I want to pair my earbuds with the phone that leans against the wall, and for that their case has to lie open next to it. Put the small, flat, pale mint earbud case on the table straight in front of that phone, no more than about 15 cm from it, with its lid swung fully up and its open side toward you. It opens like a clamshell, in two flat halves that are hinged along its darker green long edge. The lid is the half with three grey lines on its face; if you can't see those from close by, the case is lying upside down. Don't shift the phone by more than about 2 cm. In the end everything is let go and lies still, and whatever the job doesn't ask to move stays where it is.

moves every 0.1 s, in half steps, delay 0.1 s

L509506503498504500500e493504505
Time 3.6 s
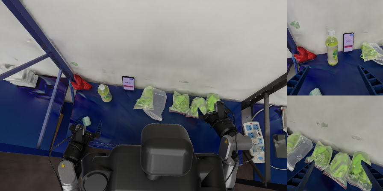C571 R594784332480561577597502524101e594768221 L436783316528527592596503471101e444749195

L536524509494518501500e474514516
L571546516490536501500e451526536
L593566516484552504500e428536557
L600584509477562512500e413540578
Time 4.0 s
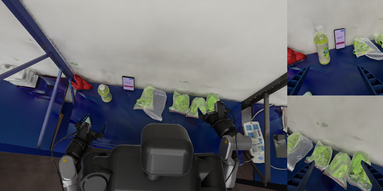C571 R594784332480561577597502524101e594768221 L448792318547535581586501449101e436753202

L587600499471568523500e404536600
L555610490467568533500e403526618
L506612489464564546500e404512630
L450604493462556556500e413496637
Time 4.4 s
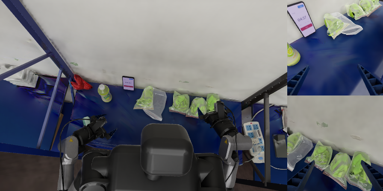C571 R594784332480561577597502524101e594768221 L459815315565564541553500415101e418757223

L398582505465544566500e425480635
L360552521470532569500e438466625
L343520532476520566500e450458609
L350492537483510559500e463456589
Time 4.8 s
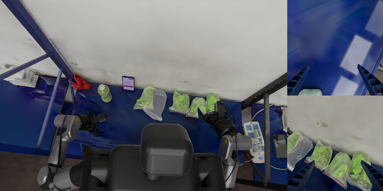C571 R594784332480561577597502524101e594768221 L433828317532594509532498405101e405753246

L379480530489504548500e475462562
L424482522494502529500e485476537
L471492508498500510500e494490515
L492498501
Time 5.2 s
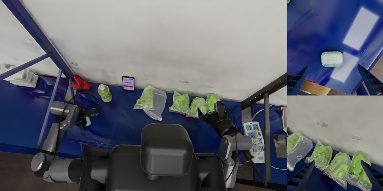C571 R594784332480561577597502524101e594768221 L416825322510599504531500405101e401748257

hold
hold
hold
L500504498500500500483
L500506500500500500483
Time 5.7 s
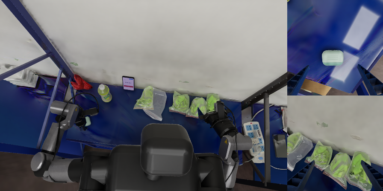C571 R594784332480561577597502524101e594768221 L416825322510599504531500405094e400747257

L500508500500500500490e487476508
L502510500e483468511
L498508498
L500508500
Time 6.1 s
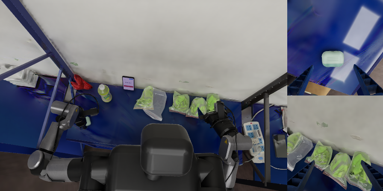C571 R594784332480561577597502524101e594768221 L416827321510599503531500405084e398743258

L500506502e490478512
L502508502e486470514
L498506498
L500506500
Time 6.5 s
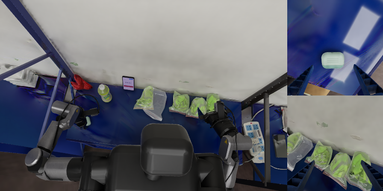C571 R594784332480561577597502524101e594768221 L416828322510599504531500405084e397740260

L500506502
L500508502e494484513
L502510502e494480513
L498508500
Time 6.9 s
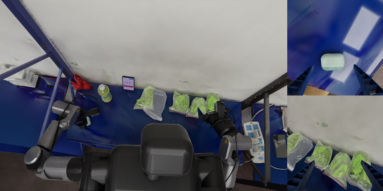C571 R594784332480561577597502524101e594768221 L416829322510599504531500405084e396739261

L502506500
L500506500
L502508502
L502510502e500494510
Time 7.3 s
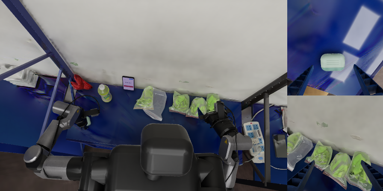C571 R594784332480561577597502524101e594768221 L416831322510599503531500405084e396738261

L502508502e498492510
L498506500
L500506502
L502508502
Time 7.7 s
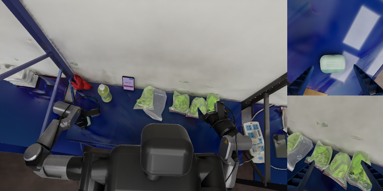C571 R594784332480561577597502524101e594768221 L416832322510599503531500405084e396737262

L502508502
L502508502
L502508502
L502508502
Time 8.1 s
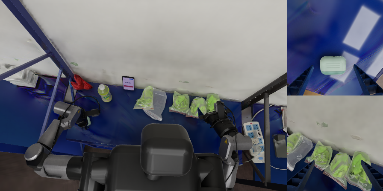C571 R594784332480561577597502524101e594768221 L416834322510599503531500405084e397738263

L502508502e501498508
L502508502e501498508
L498508500
L500508500
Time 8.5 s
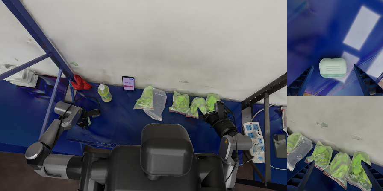C571 R594784332480561577597502524101e594768221 L416835322510599503531500405084e397738263

L502508500
L502508502
L500508502
L502508502
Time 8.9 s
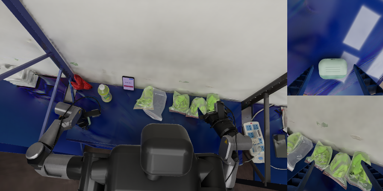C571 R594784332480561577597502524101e594768221 L416837322510599503531500405084e397739263

L502508500
L502508500
L500506500
L500506502
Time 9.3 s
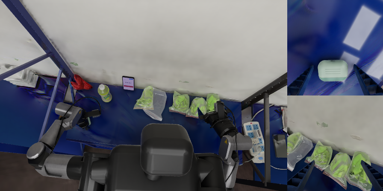C571 R594784332480561577597502524101e594768221 L416838322510599503531500405084e398740264

L502508502
L502508502
L502506500
L500500500
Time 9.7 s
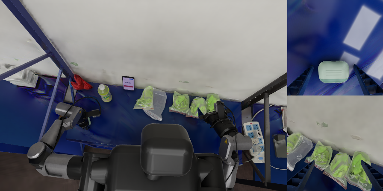C571 R594784332480561577597502524101e594768221 L416839323510599504531500405084e398741264

hold
L500498500
hold
L500494500500500500488
L502488500500502500488
L502490500500502500493
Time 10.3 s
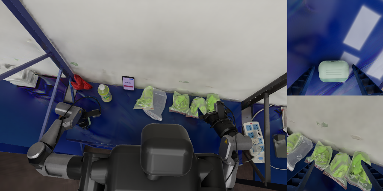C571 R594784332480561577597502524101e594768221 L416837323510599504530500405073e398740264

hold
hold
hold
hold
L500500500500500500460
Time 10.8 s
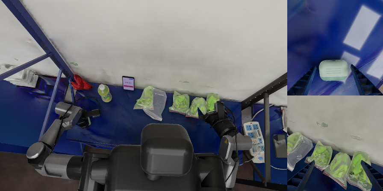C571 R594784332480561577597502524101e594768221 L417837323510599503530500405072e397740264

L500500500500500500460
L500500500500500500460
L500500500500500500460
L500500500500500500460
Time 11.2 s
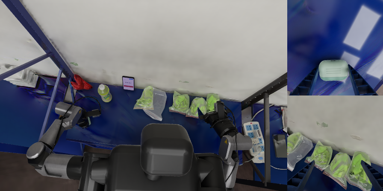C571 R594784332480561577597502524101e594768221 L417837323510599503530500405059e398740264

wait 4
L509492503e502504498
L530470510501500492490e505512491
L551442517504500485490e507520483
L551420517506500483490e509526476
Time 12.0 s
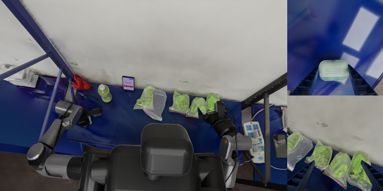C571 R594784332480561577597502524101e594768221 L422831324515599504530499405059e398742262

L538414510508500485490e510526472
L521424505506500489490e508522474
L508450501505498493490e506514483
L504480501e503506491
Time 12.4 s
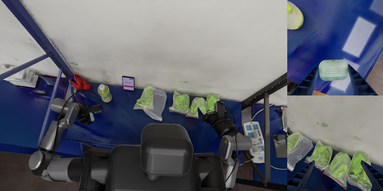C571 R594784332480561577597502524101e594768221 L427816325522597508530500405059e400745258

hold
hold
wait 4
L518502499499502494490e504506501
L563508490499508478490e512520500
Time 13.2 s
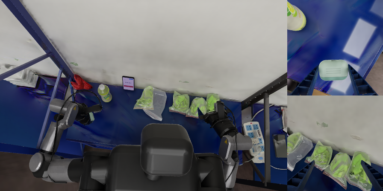C571 R594784332480561577597502524101e594768221 L428816325524597508530500405059e401748257

L627510481497516456490e526540500
L682502472496520436490e542558500
L718476473500522421490e557568501
L735440475505522412490e569572502
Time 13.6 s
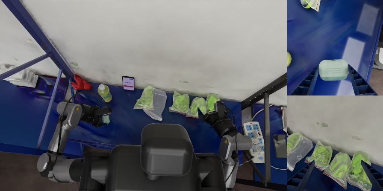C571 R594784332480561577597502524101e594768221 L463815320563577501514490402059e409757257

L733404477508520406490e579572502
L712372482510516403490e587566503
L676352489512510407490e587558503
L637350495511504415490e583546502
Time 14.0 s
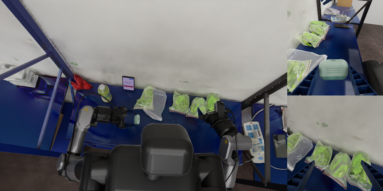C571 R594784332480561577597502524101e594768221 L506790316598520495496495400059e424770257

L599364499509500428490e573534501
L563394503506498446490e557524501
L535436503503500469490e537514503
L512476500502500488490e514506502
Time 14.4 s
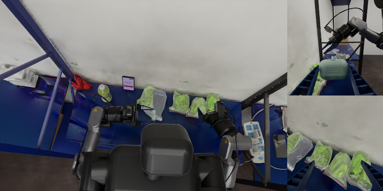C571 R594784332480561577597502524101e594768221 L521768316598481495496501400059e436776257

L504494499
hold
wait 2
R494502501500498500500e500500502
R476508502498490502500e503500506
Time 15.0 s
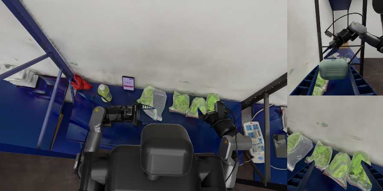C571 R594784332480561577597502524101e594768221 L521767316598479495496502400059e437776257

R450514504499478506500e508502511
R428520505499466508500e511502519
R411522501500458512500e514502524
R396520496500452514500e517502530
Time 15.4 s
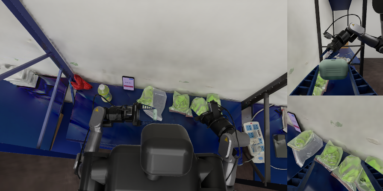C571 R580788332459559570589507546101e596768224 L521767316598479495496502400059e437776257

R387516487503446518500e519502533
R379508478505442519500e520502537
R384500471508442523500e520500539
R389490464510442527500e522498541
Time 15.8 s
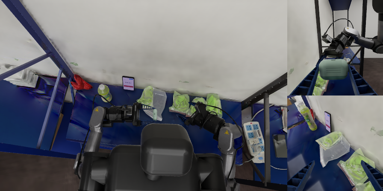C571 R555789328427548549561515578101e600768230 L521767316598479495496502400059e437776257

R403482460512446528500e522496541
R415474458515450530500e520496541
R432470462515458532500e518494540
R447468468515464532500e518494540
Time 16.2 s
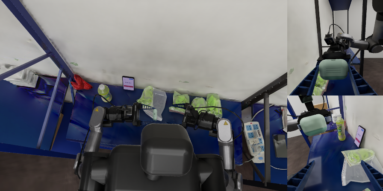C571 R537783319406524522526514596101e604768238 L521767316598479495496502400059e437776257

R462468473515470530500e518492538
R475468482515478530500e518492536
R486470488514484528500e515490532
R495474495512488525500e512492528
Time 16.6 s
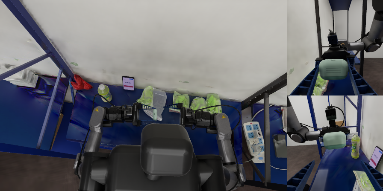C571 R531775315400500507507505600101e607766245 L521767316598479495496502400059e437776257

R500478500509492519500e510492525
R503484504506496515500e509492519
R503488504504498512500e508494513
R503496504503500506500e505496507
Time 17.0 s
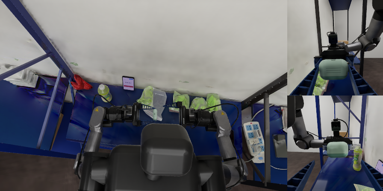C571 R532771315401488504504500600101e609765249 L521767316598479495496502400059e437776257

Re502498502
hold
hold
hold
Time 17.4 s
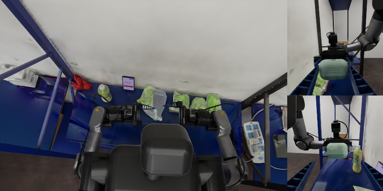C571 R532771316401487504504499600101e609765250 L521767316598479495496502400059e437776257

hold
R480498499e494504499
R445492500498500502500e481514497
R435484498e477516497
R463488496e488510498
R490494498
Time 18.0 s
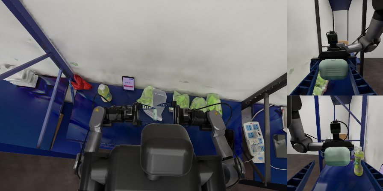C571 R523770316401486504504500600101e606767250 L521767316598479495496502400059e437776257

hold
hold
hold
R494498499500502500472
R492500501500502500472
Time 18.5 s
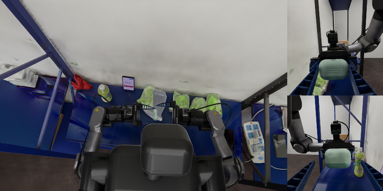C571 R522769316401486504504500600090e606767250 L521767316598479495496502400059e437776257

R492500499500500500483
R494500499
R496498501e511492504
Re511492504
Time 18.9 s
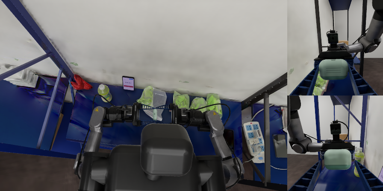C571 R521769316401486505505500600074e606767250 L521767316598479495496502400059e437776257

hold
hold
hold
R500500500
R502500500
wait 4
R500502500500498500460
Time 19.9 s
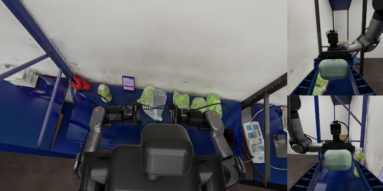C571 R521769316401486504504500600074e607766250 L521767316598479495496502400059e437776257

R500502500500498500460
R500500500500500500460
R500500500500500500460
R500500500500500500460
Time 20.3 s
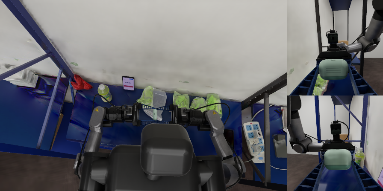C571 R521770316401486504504500600059e607766251 L521767316598479495496502400059e437776257

R500500500500500500460
hold
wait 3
L500500500500500500519
L500500500500500500519
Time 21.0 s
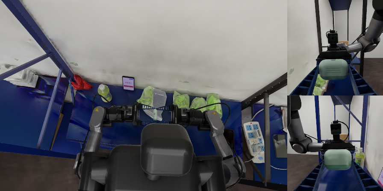C571 R521770316401486504504500600059e607766250 L521767316598479495496502400060e437776257

L500500500500500500517
hold
hold
hold
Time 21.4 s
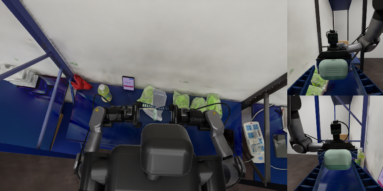C571 R521770316401486504504500600059e609765251 L521767316598479495496502400077e435775257

hold
R496500501498500484490 L498502500500500516500
R494500499497500468490 L496504501501500532500
R493496495501498464490 L494502499502500538500e428466517
R493496495503498463490 L494502499502500538500e427460525
R493498497502498461490 L493504497504500540500
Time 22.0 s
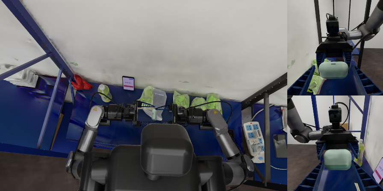C571 R520770316401511505505502600059e616758253 L520768316600504496496500400077e426770261

R493496497502498461490 L494502499504500538500
R491496497503498463490 L494502499504500538500
R491498497501498464490 L494502499504500538500
R493498497500498462490 L492502499504502538500
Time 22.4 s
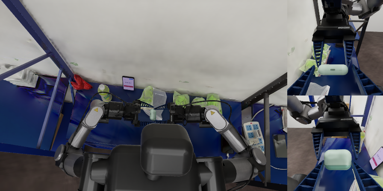C571 R519771316408538504506502600059e624747261 L519769316595532496497499400077e417763268

R494496499502496461490 L492502501504502538500
R494494499505496479490 L496500501503500522500
R496494499505496495490 L500498500505502505500
hold
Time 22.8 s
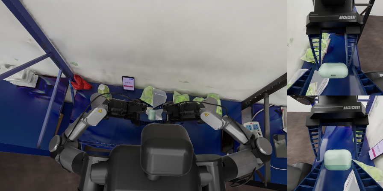C571 R518771316415552504504500600059e626739269 L518769316589546496496500400077e414757276

hold
hold
hold
L500500500498500500460
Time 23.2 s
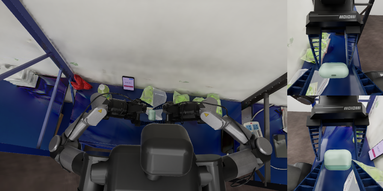C571 R518770316415552504504500600059e626739269 L518769316589546496496500400077e414757276

L500500500498500500460
L500500500500500500460
L500500500500498500460
L500500500500498500460
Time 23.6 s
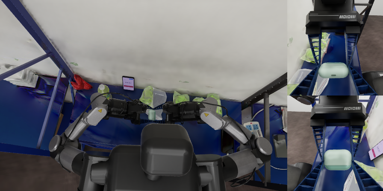C571 R518771316415552503504500600059e626739269 L518769316588547496496500400059e414757276

L500500500500500500460
hold
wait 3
L498500500500500498507
L498500500501500494500
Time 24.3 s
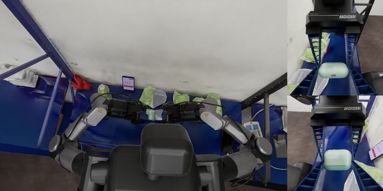C571 R518771316415552503504500600059e626739269 L518769316589546496496500400059e414758274

L496502501499500482500
L494506501497500470500
L492508501495498466500
L490512501495498466500
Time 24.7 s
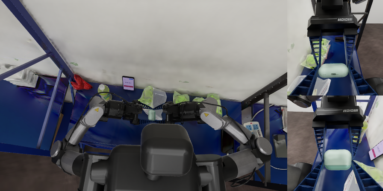C571 R518771316415552503504500600059e626739269 L517769316596529495495501400059e416762268

L490514501495498481500
L488518502495498495500
L490516501
L490518503
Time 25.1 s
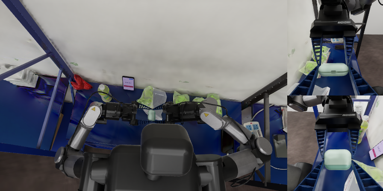C571 R518771316415553503504500600059e626739269 L516770316598519495495500400059e418765263

L490518503
L490518503
L492518501
L492518501
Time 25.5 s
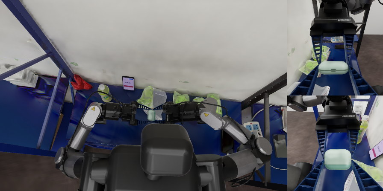C571 R519771316415553503504500600058e626739269 L516771316598519495495500400059e418765263

R498496502500500500460 L494516503e491494497
R498500500500500500461 L498508500e492494499
R500502500500500500478 L498508498
R500502498500500500493 L500506498
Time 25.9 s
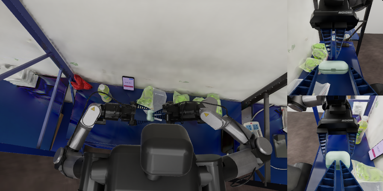C571 R518770316415552504504500600000e626739269 L515774317598521496496500400059e417765262

L500506498
L500508498
L502508498
L502504498
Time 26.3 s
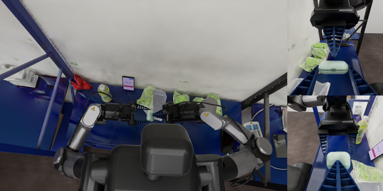C571 R518770316415552504504500600000e626739269 L515775317598521496496500400059e418765262

hold
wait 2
R500500500501500492540
R500500500500502486540
R500496500502500486540
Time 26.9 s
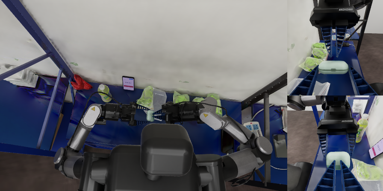C571 R518771316418557504506501600029e626738271 L515776316598520496496500400059e418765262

R500498500504498485540
R500498502504500485534
R498496500502500486519
R498502500502498490506
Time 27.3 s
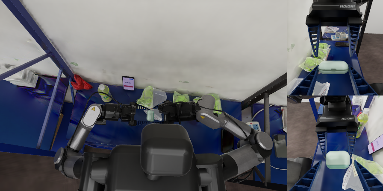C571 R519771316424565505506500600075e625735275 L515775316598520496496500400059e418765262

R496506501
R496508501
R496508501
R498510502
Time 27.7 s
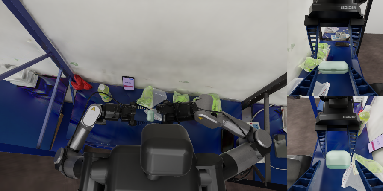C571 R518772316425566505505498600076e624735277 L515775316598520496496500400059e418765262

R498510502
R498510502
R498508502
R499510504
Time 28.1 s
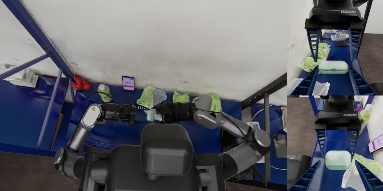C571 R517774316425566505505498600076e624736277 L515775316598520496496500400059e418765262

R497510505
R496510503
R498510502
R498508502
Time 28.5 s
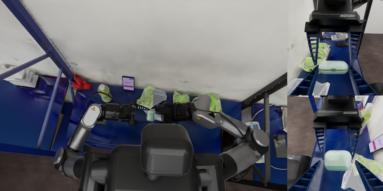C571 R517776316425566505505498600076e623737277 L515775316598520496496500400059e418765262

R500504502
hold
hold
hold
R500500502500502500460
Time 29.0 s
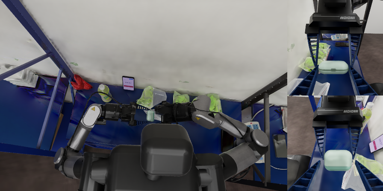C571 R517776316425566505505498600076e623737277 L515775316598520496496500400059e418765262

R500500502500502500460
R500500500500500500460
R500500500500500500460
R500500500500500500460
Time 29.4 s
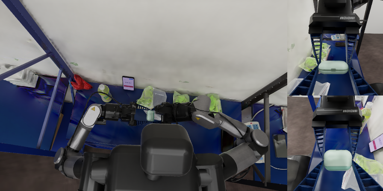C571 R517776316425566505506498600059e623737277 L515775317598520496496500400059e418765262

R500500500500500500460
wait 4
L500500500500500498500
L500502500499500494500
L498504500499500482500
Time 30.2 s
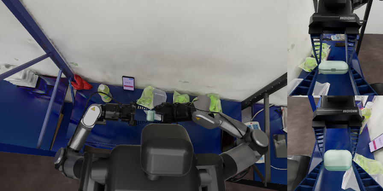C571 R517777316425566505506498600059e623737277 L515776316598519496496500400059e419766261

L496506501498500474500
L494510501498498484500
L494514501
L494514501e488492504
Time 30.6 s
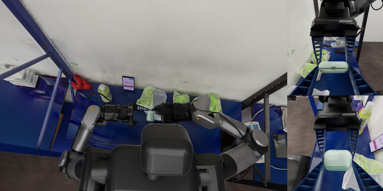C571 R517777316425566505505499600059e623737277 L515776316600506495495500400059e422768259

L492518503e485490506
L492520503
R501498504 L492522503
R500496502 L492520503
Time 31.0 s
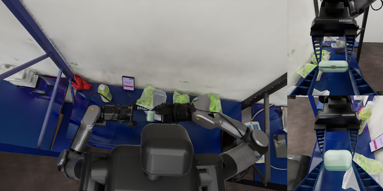C571 R517777316425566505505498600059e623737277 L514778316600506496496500400059e421768259

L496516501
L498516500
L498516500
L500514500e493494507
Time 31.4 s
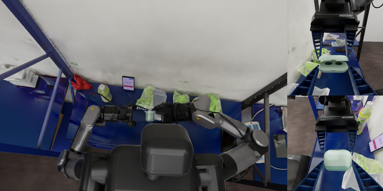C571 R517776316425566505506498600059e623737277 L514780316600507496496500400057e420767259

L500508500e491492507
L498508502500500500507
L501508504
L500500500
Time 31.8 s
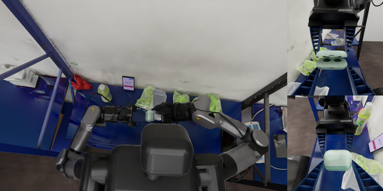C571 R517776316425566506506498600059e623737277 L514781316600507495496499400054e420767260

L500500500500500500507
hold
L499502504
L498500502500500500507
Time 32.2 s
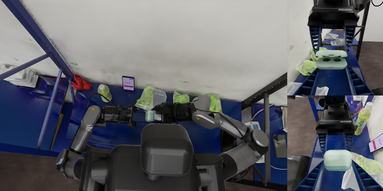C571 R517776316425566505506498600059e623737277 L514781316600507495495499400051e420767260

hold
hold
L501502504500498500507
hold
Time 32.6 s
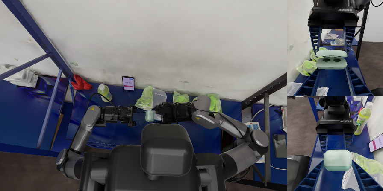C571 R517776316425566505506498600059e623737277 L514781316600506495495499400047e420767260

hold
L500500500500500500507
hold
hold
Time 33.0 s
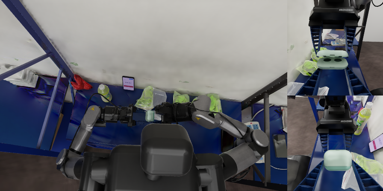C571 R517776316425566505506498600059e623737277 L514781316600506495496499400044e420767260

L500500500500500500507
hold
hold
L500500500500500500507
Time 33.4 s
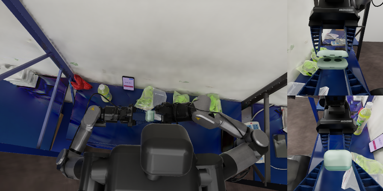C571 R517776316425566505506498600059e623737277 L514781316600506495496499400041e420767260

hold
hold
L500500500500500500507
hold
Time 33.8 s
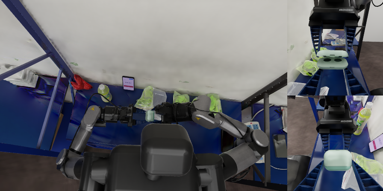C571 R517776316425566505506498600059e623737277 L514781316600506495496499400038e420767260

hold
L500500500500500500507
hold
hold
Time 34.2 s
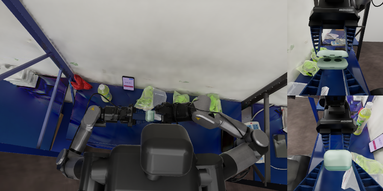C571 R517776316425566505506498600059e623737277 L514781316600506495496499400034e420767260

L500500500500500500507
hold
hold
L500500500500500500507
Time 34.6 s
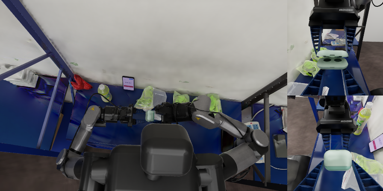C571 R517776316425566505506498600059e623737277 L514781316600506495496499400032e420767260

hold
hold
L500500500500500500507
hold
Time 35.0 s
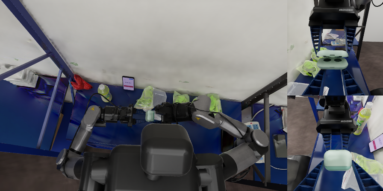C571 R517776316425566505506498600059e623737277 L514781316600506495496499400028e420767260

hold
L500500500500500500507
hold
hold
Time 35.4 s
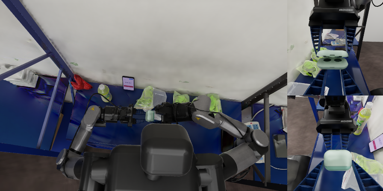C571 R517776316425566505506498600059e623737277 L514781316600506495496499400024e420767260

L500500500500500500507
hold
hold
L500500500500500500507
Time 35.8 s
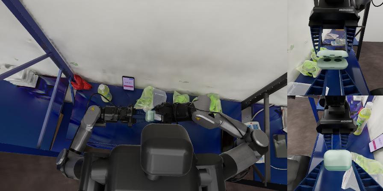C571 R517776316425566505506498600059e623737277 L514781316600506495496499400022e420767260

hold
hold
L500500500500500500507
hold
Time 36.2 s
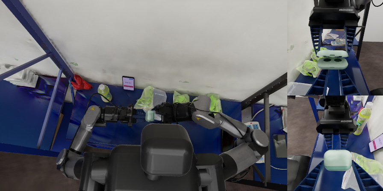C571 R517776316425566505506498600059e623737277 L514781316600506496496499400018e420767260

hold
L500500500500500500507
hold
hold
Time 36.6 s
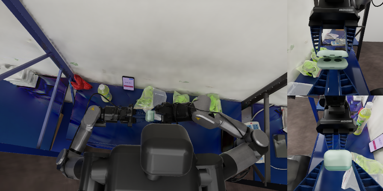C571 R517776316425566505506498600059e623737277 L514781316600506496496499400015e420767260

L500500500500500500507
hold
hold
L500500500500500500507
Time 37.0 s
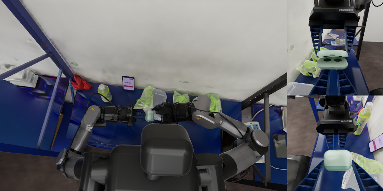C571 R517776316425566505506498600059e623737277 L514781316600506495496499400012e420767260

hold
hold
L500500500500500500507
hold
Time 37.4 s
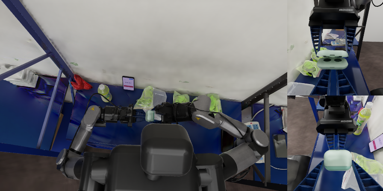C571 R517776316425566505506498600059e623737277 L514781316600506496496499400008e420767260

hold
L500500500500500500507
hold
hold
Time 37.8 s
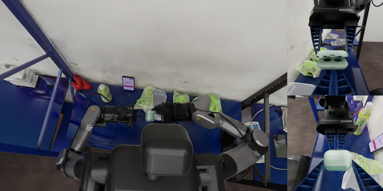C571 R517776316425566505506498600059e623737277 L514781316600506496496499400005e420767260

L500500500500500500507
hold
hold
L500500500500500500507
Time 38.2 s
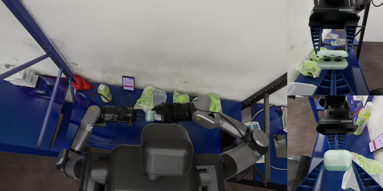C571 R517776316425566505506498600059e623737277 L514781316600506496496499400002e420767260

hold
hold
L500500500500500500507
hold
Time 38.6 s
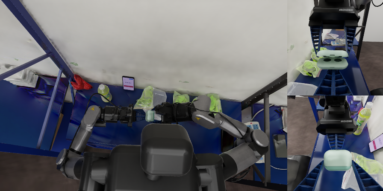C571 R517776316425566505506498600059e623737277 L514781316600506496496499400000e420767260

L500500500500500500540
L500500500500500500540
L500500500500500500540
L500500500500500500540
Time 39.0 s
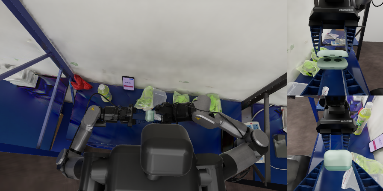C571 R517776316425566505506498600059e623737277 L514781316600506496496499400045e420767260

L500500500500500500532
L500500500500500500516
hold
hold
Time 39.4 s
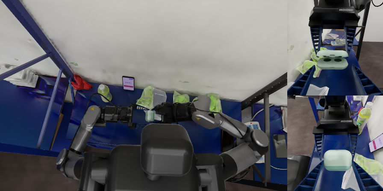C571 R517776316425566505506498600059e623737277 L514781316600506496496499400076e419766260

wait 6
L502496502503500518500
L502492502505500534500
L504486501508504539500
L504488499508504539500
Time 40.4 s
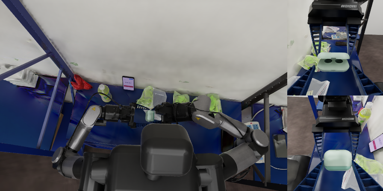C571 R517776316425566505506498600059e623737277 L514781317597526496496499400076e414761264

L504486501508504539500
L504486501508502541500
L504490501508502523500
L502494500505504505500
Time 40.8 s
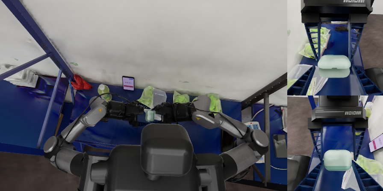C571 R517776316425566505506498600059e623737277 L515778317588548497495502400076e409753273

hold
hold
hold
hold
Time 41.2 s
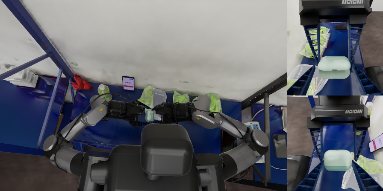C571 R517776316425566505506498600059e623737277 L515778317587548496494502400076e409752274

L500500498
L499500496
L499500496
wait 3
L500500500500498500460
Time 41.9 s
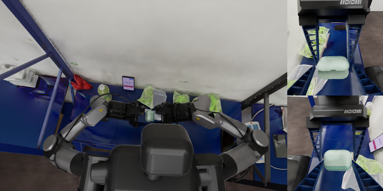C571 R517776316425566505506498600059e623737277 L515778316587548496494502400076e409752274

L500500500500498500460
L500500500500500500460
L500500500500500500460
L500500500500500500460
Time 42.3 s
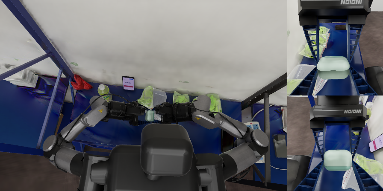C571 R517776316425566505506498600059e623737276 L515778316587548496494502400059e409752274

L500500500500500500460
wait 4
R502498502500500516490 L500502500500500488490
R502498502501500530490 L500504500498502476490
R506502499499502535490 L500508498496500472490
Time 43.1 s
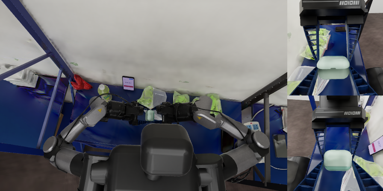C571 R517776316419558505504497600060e624739272 L515779317591541496494504400059e410754271

R506500499499502535490 L500508498496500472490
R504502499497502523490 L500506498495500483490
R504502499497502521490 L500506498495500483490
R507498503500502528490 L500504502498498476490
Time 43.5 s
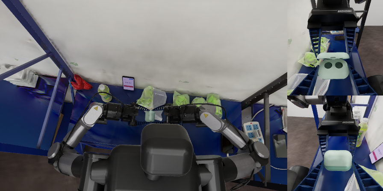C571 R517775316409541505504497600060e624746262 L515779317596526495494503400059e413760266

R506502499497502523490 L500508498498498484490
R504502501497502523490 L500508500496500484490
R505498505500502528490 L501506504498500476490
R504504501497502521490 L500508500497500482490
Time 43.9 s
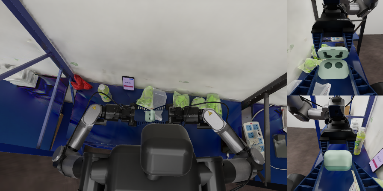C571 R518775316403523505504496600060e620753256 L515780317599511494494503400059e418765263

R506502501497502523490 L500506500497500482490
R507498503501502530490 L500504502499500478490
R506504501497502523490 L500508500496500484490
R505502503497502523490 L500508500497498482490
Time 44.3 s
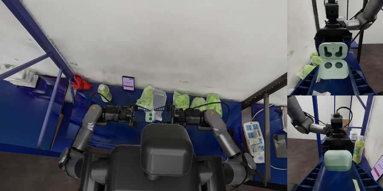C571 R519775316400507505505497600059e614760252 L515781316600498493493502400059e423769261

R507500503500500528490 L502506502498498476490
R507504503497502521490 L500508502498500484490e509504509
R503502506497502509490 L501504504e494494511
R503500506
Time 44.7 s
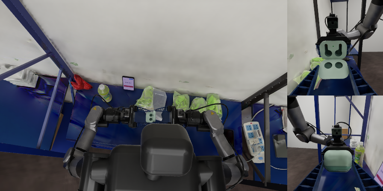C571 R519775316400494504505497600059e609764251 L515782316599487493494502400059e426771262

R503500504
hold
hold
hold
R502498502500502500540
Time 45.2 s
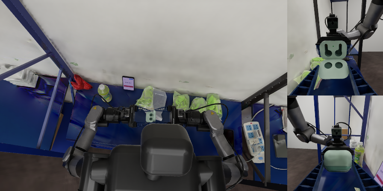C571 R520775316400494505505498600059e609764251 L515782316599487494494502400059e426770262

R500498502500502500540
R500500500500500500536
R497502496500498500517
R497502496
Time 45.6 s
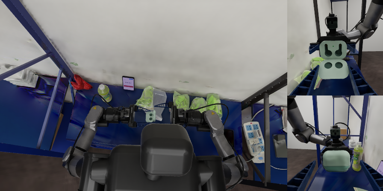C571 R520775316400494505506498600100e610764251 L515782317599488494494503400059e426770262

hold
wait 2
R528460498
R556420498
R570406497
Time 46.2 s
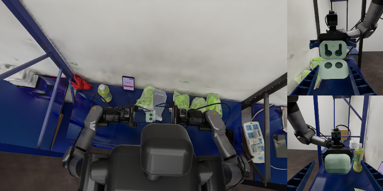C571 R525767316400493505505499600100e613761250 L515782317599488494494502400059e426770262

R570408495
R570408495
R570408497
R542448498
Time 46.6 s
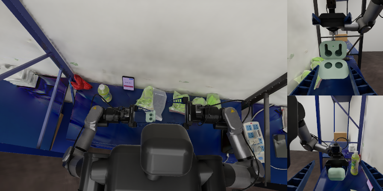C571 R539747315400493505505499600100e622752248 L515782317599488494494502400059e426770262

R514486500
hold
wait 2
L504500497502502502490e500500502
L515504490509510507490e499496518
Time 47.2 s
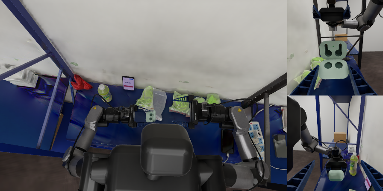C571 R541746315400494505505498600100e624749247 L515782316599488493494503400059e426770264

L527510480520520513490e496488541
L534520471531530520490e495480561
L534532469540538526490e498470577
L524542470549546533490e500460591
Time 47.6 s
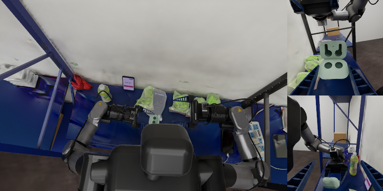C571 R541746315400494505505498600100e624749247 L522787311596505473473520406059e425766274

L507554477556550538490e501448597
L487562492563552541490e501436599
L463568512565554543490e505424596
L439564538565554545490e508412592
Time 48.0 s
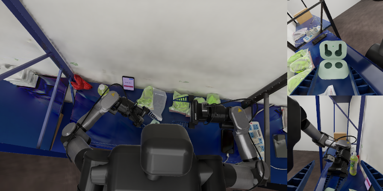C571 R541746315400494505505498600100e624749247 L520800309575547452434542437059e426754292

L419556565566552549490e508404582
L402540590566548549490e509400571
L395518605562544547490e509400557
L392498615556540546490e509402545
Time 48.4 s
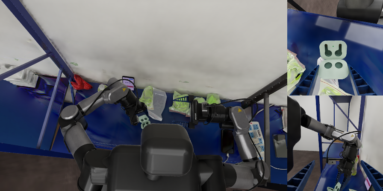C571 R541746315400494505505498600100e624749247 L501809325536586464407532484059e427736307

L398480617551534541490e509408535
L407468609544528536490e506420523
L423462591535522531490e504434516
L443466567524514523490e505450509
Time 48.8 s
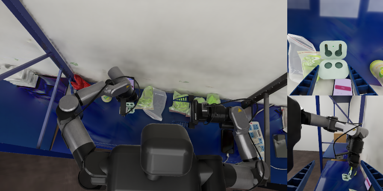C571 R541746315400494505505498600100e624749247 L482804346506599489401507511059e429721312

L466476542514508514490e503470504
L483490519507502505490e500488500
L495498505
hold
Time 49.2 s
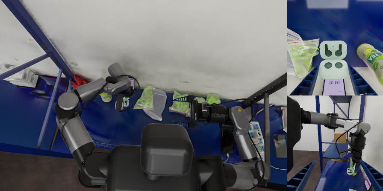C571 R541746315400494505505498600100e624749247 L478801351500600496401500514059e429716313

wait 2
L498502500
L498506502
L498508502
L498508502e509480505
L500508502e511476506
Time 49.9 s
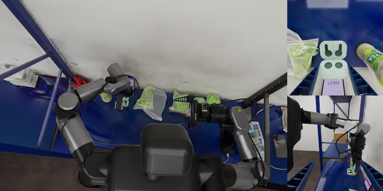C571 R541746315400494505505498600100e624749247 L478803351501600495401501514059e429715313

L497504507
L499506504
L500508502
L500508502
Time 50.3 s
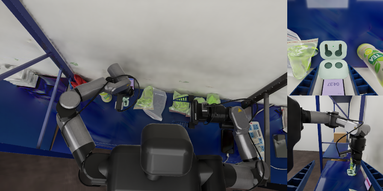C571 R541746315400494505505498600100e624749247 L478803352500600496401501514059e431713314

L500510502e511488504
L502508502e513484506
L501506504
L501506504
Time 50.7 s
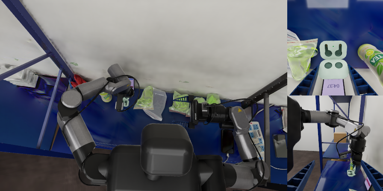C571 R541746315400494505505498600100e624749247 L478805353500600496401500514059e432712314

L500508502
L500508502
L500508502
L500508502
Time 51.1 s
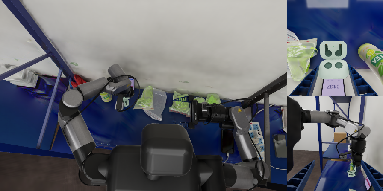C571 R541746315400494505505498600100e624749247 L478806353500600496401501514059e432712315

L500510502e511494504
L500510502e511494504
L501506504
L502506502
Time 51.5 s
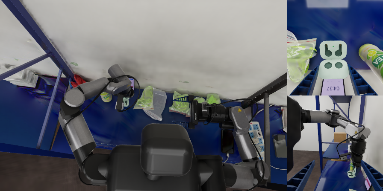C571 R541746315400494505505498600100e624749247 L478808353500600496401500514059e433712315

L502508502
L500508502
L498508502
L500508502498502502490
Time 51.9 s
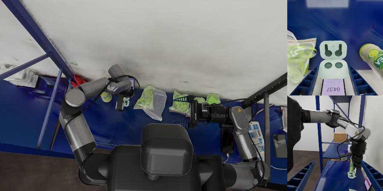C571 R541746315400494505505498600100e624749247 L478809354500600496401501514059e434712315

L500510502
L502510502
L500510500
L500508500
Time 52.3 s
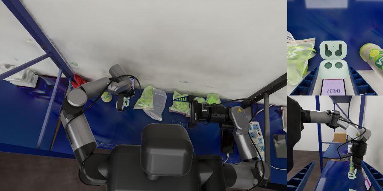C571 R541746315400494505505498600100e624749247 L478811354499600495401500515059e435713316

L500508502
L500508502
L500510502
L500510502
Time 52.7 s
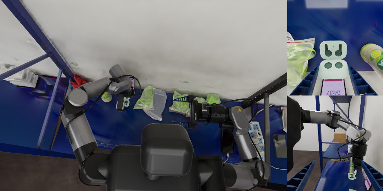C571 R541746315400494505505498600100e624749247 L478812355499600495401500515059e436714316

L500508502
L500508502
L500510502
L500510502
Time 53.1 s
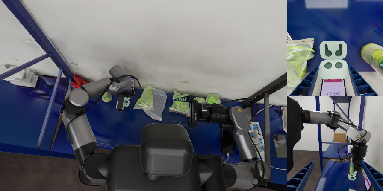C571 R541746315400494505505498600100e624749247 L478814355499600495401500515059e436715316

L500508502
L500508502
L500508502
L500510502
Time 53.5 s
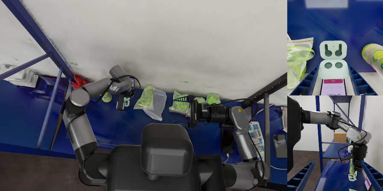C571 R541746315400494505505498600100e624749247 L478815355499600495401500515059e437716316

L500510502
L500510502
L500508502
L500508502
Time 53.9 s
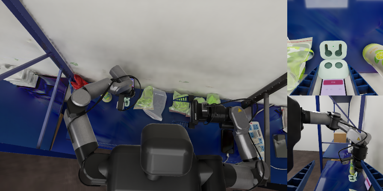C571 R541746315400494505505498600100e624749247 L478817356499600495401500515059e438717316

L500508502
L500510502
L500510502
L500508500
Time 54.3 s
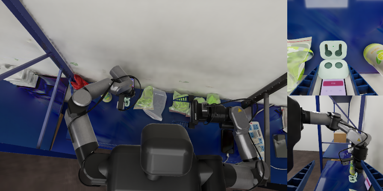C571 R541746315400494505505498600100e624749247 L478818356499600495401500515059e438718317

L500508500
L500508502
L500510502
L500510502
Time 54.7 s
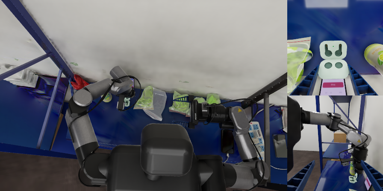C571 R541746315400494505505498600100e624749247 L478820357499600495401500515059e439719317

L500510502
L500508502
L500508502
L500508502
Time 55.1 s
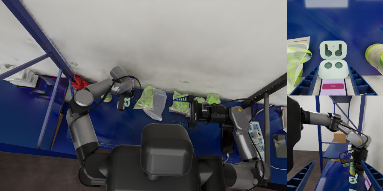C571 R541746315400494505505498600100e624749247 L478821357499600495401500515059e440720317

L500510502
L500510502
L500508500
L500508502
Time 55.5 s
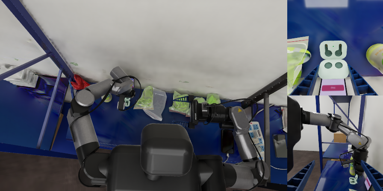C571 R541746315400494505505498600100e624749247 L479823357499600495401500515059e440721317

L500510502
L500510502
L500508500
L500508502
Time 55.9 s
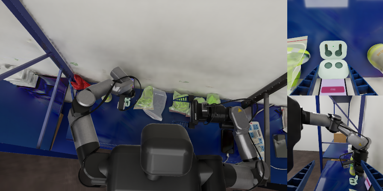C571 R541746315400494505505498600100e624749247 L479824358499600495401500515059e441722317

L500508502
L500510502
L500510502
L500510500
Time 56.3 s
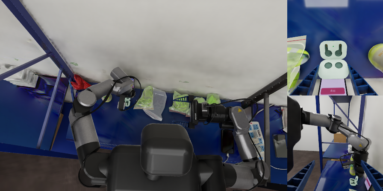C571 R541746315400494505505498600100e624749247 L479826358499600495401500515059e442723317

L500508500
L500508502
L500508502
L500508502
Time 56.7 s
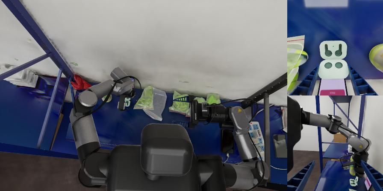C571 R541746315400494505505498600100e624749247 L479827359499600495401500515059e443725317

L500510502
L500510502
L502506500
hold
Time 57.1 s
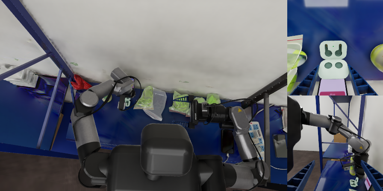C571 R541746315400494505505498600100e624749247 L479828359499600495401500515059e444726317

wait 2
L502504500498500498490
L502506500
L500504498
L502504498
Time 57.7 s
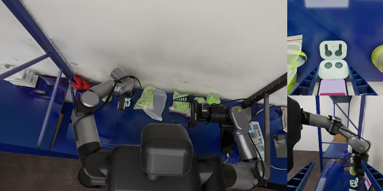C571 R541746315400494505505498600100e624749247 L479829359499600494401500515059e444726317

L502506500
L502506500
hold
hold
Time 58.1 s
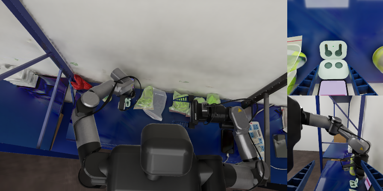C571 R541746315400494505505498600100e624749247 L479830359500600494401500515059e444727317

hold
hold
L500500500500498500517
L500500500500498500517
L500500500500500500515
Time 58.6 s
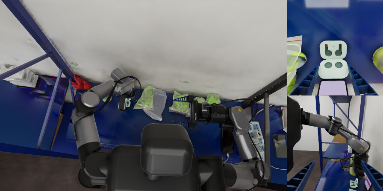C571 R541746315400494505505498600100e624749247 L479830359500600494401500514073e444727317

hold
hold
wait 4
L500458502
L500416502
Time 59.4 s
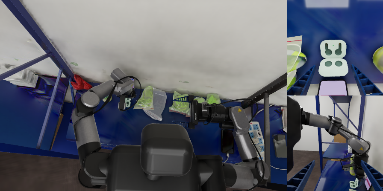C571 R541746315400494505505498600100e624749247 L479828358499600493401500514075e443724317

L501386510
L501382508
L501426506
L503474504
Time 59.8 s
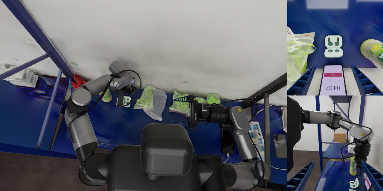C571 R541746315400494505505498600100e624749247 L479808360500600494401501514075e439715317

hold
hold
hold
hold
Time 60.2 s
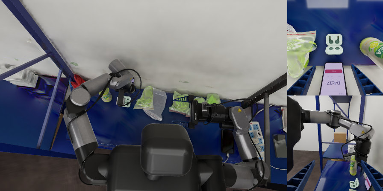C571 R541746315400494505505498600100e624749247 L479808359500600494401501514075e438713317

hold
hold
hold
hold
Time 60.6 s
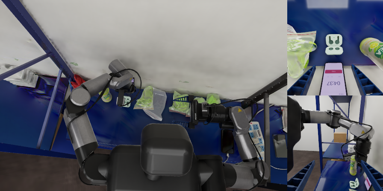C571 R541746315400494505505498600100e624749247 L479808359500600494401501514075e438713317

hold
hold
hold
hold
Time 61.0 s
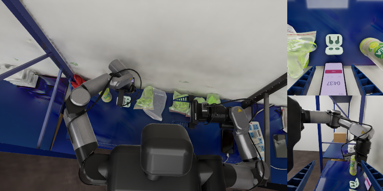C571 R541746315400494505505498600100e624749247 L479808359500600494401500514075e438713317

hold
hold
hold
hold
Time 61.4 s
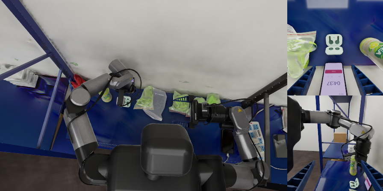C571 R541746315400494505505498600100e624749247 L479808359500600494401500514075e438713317

done
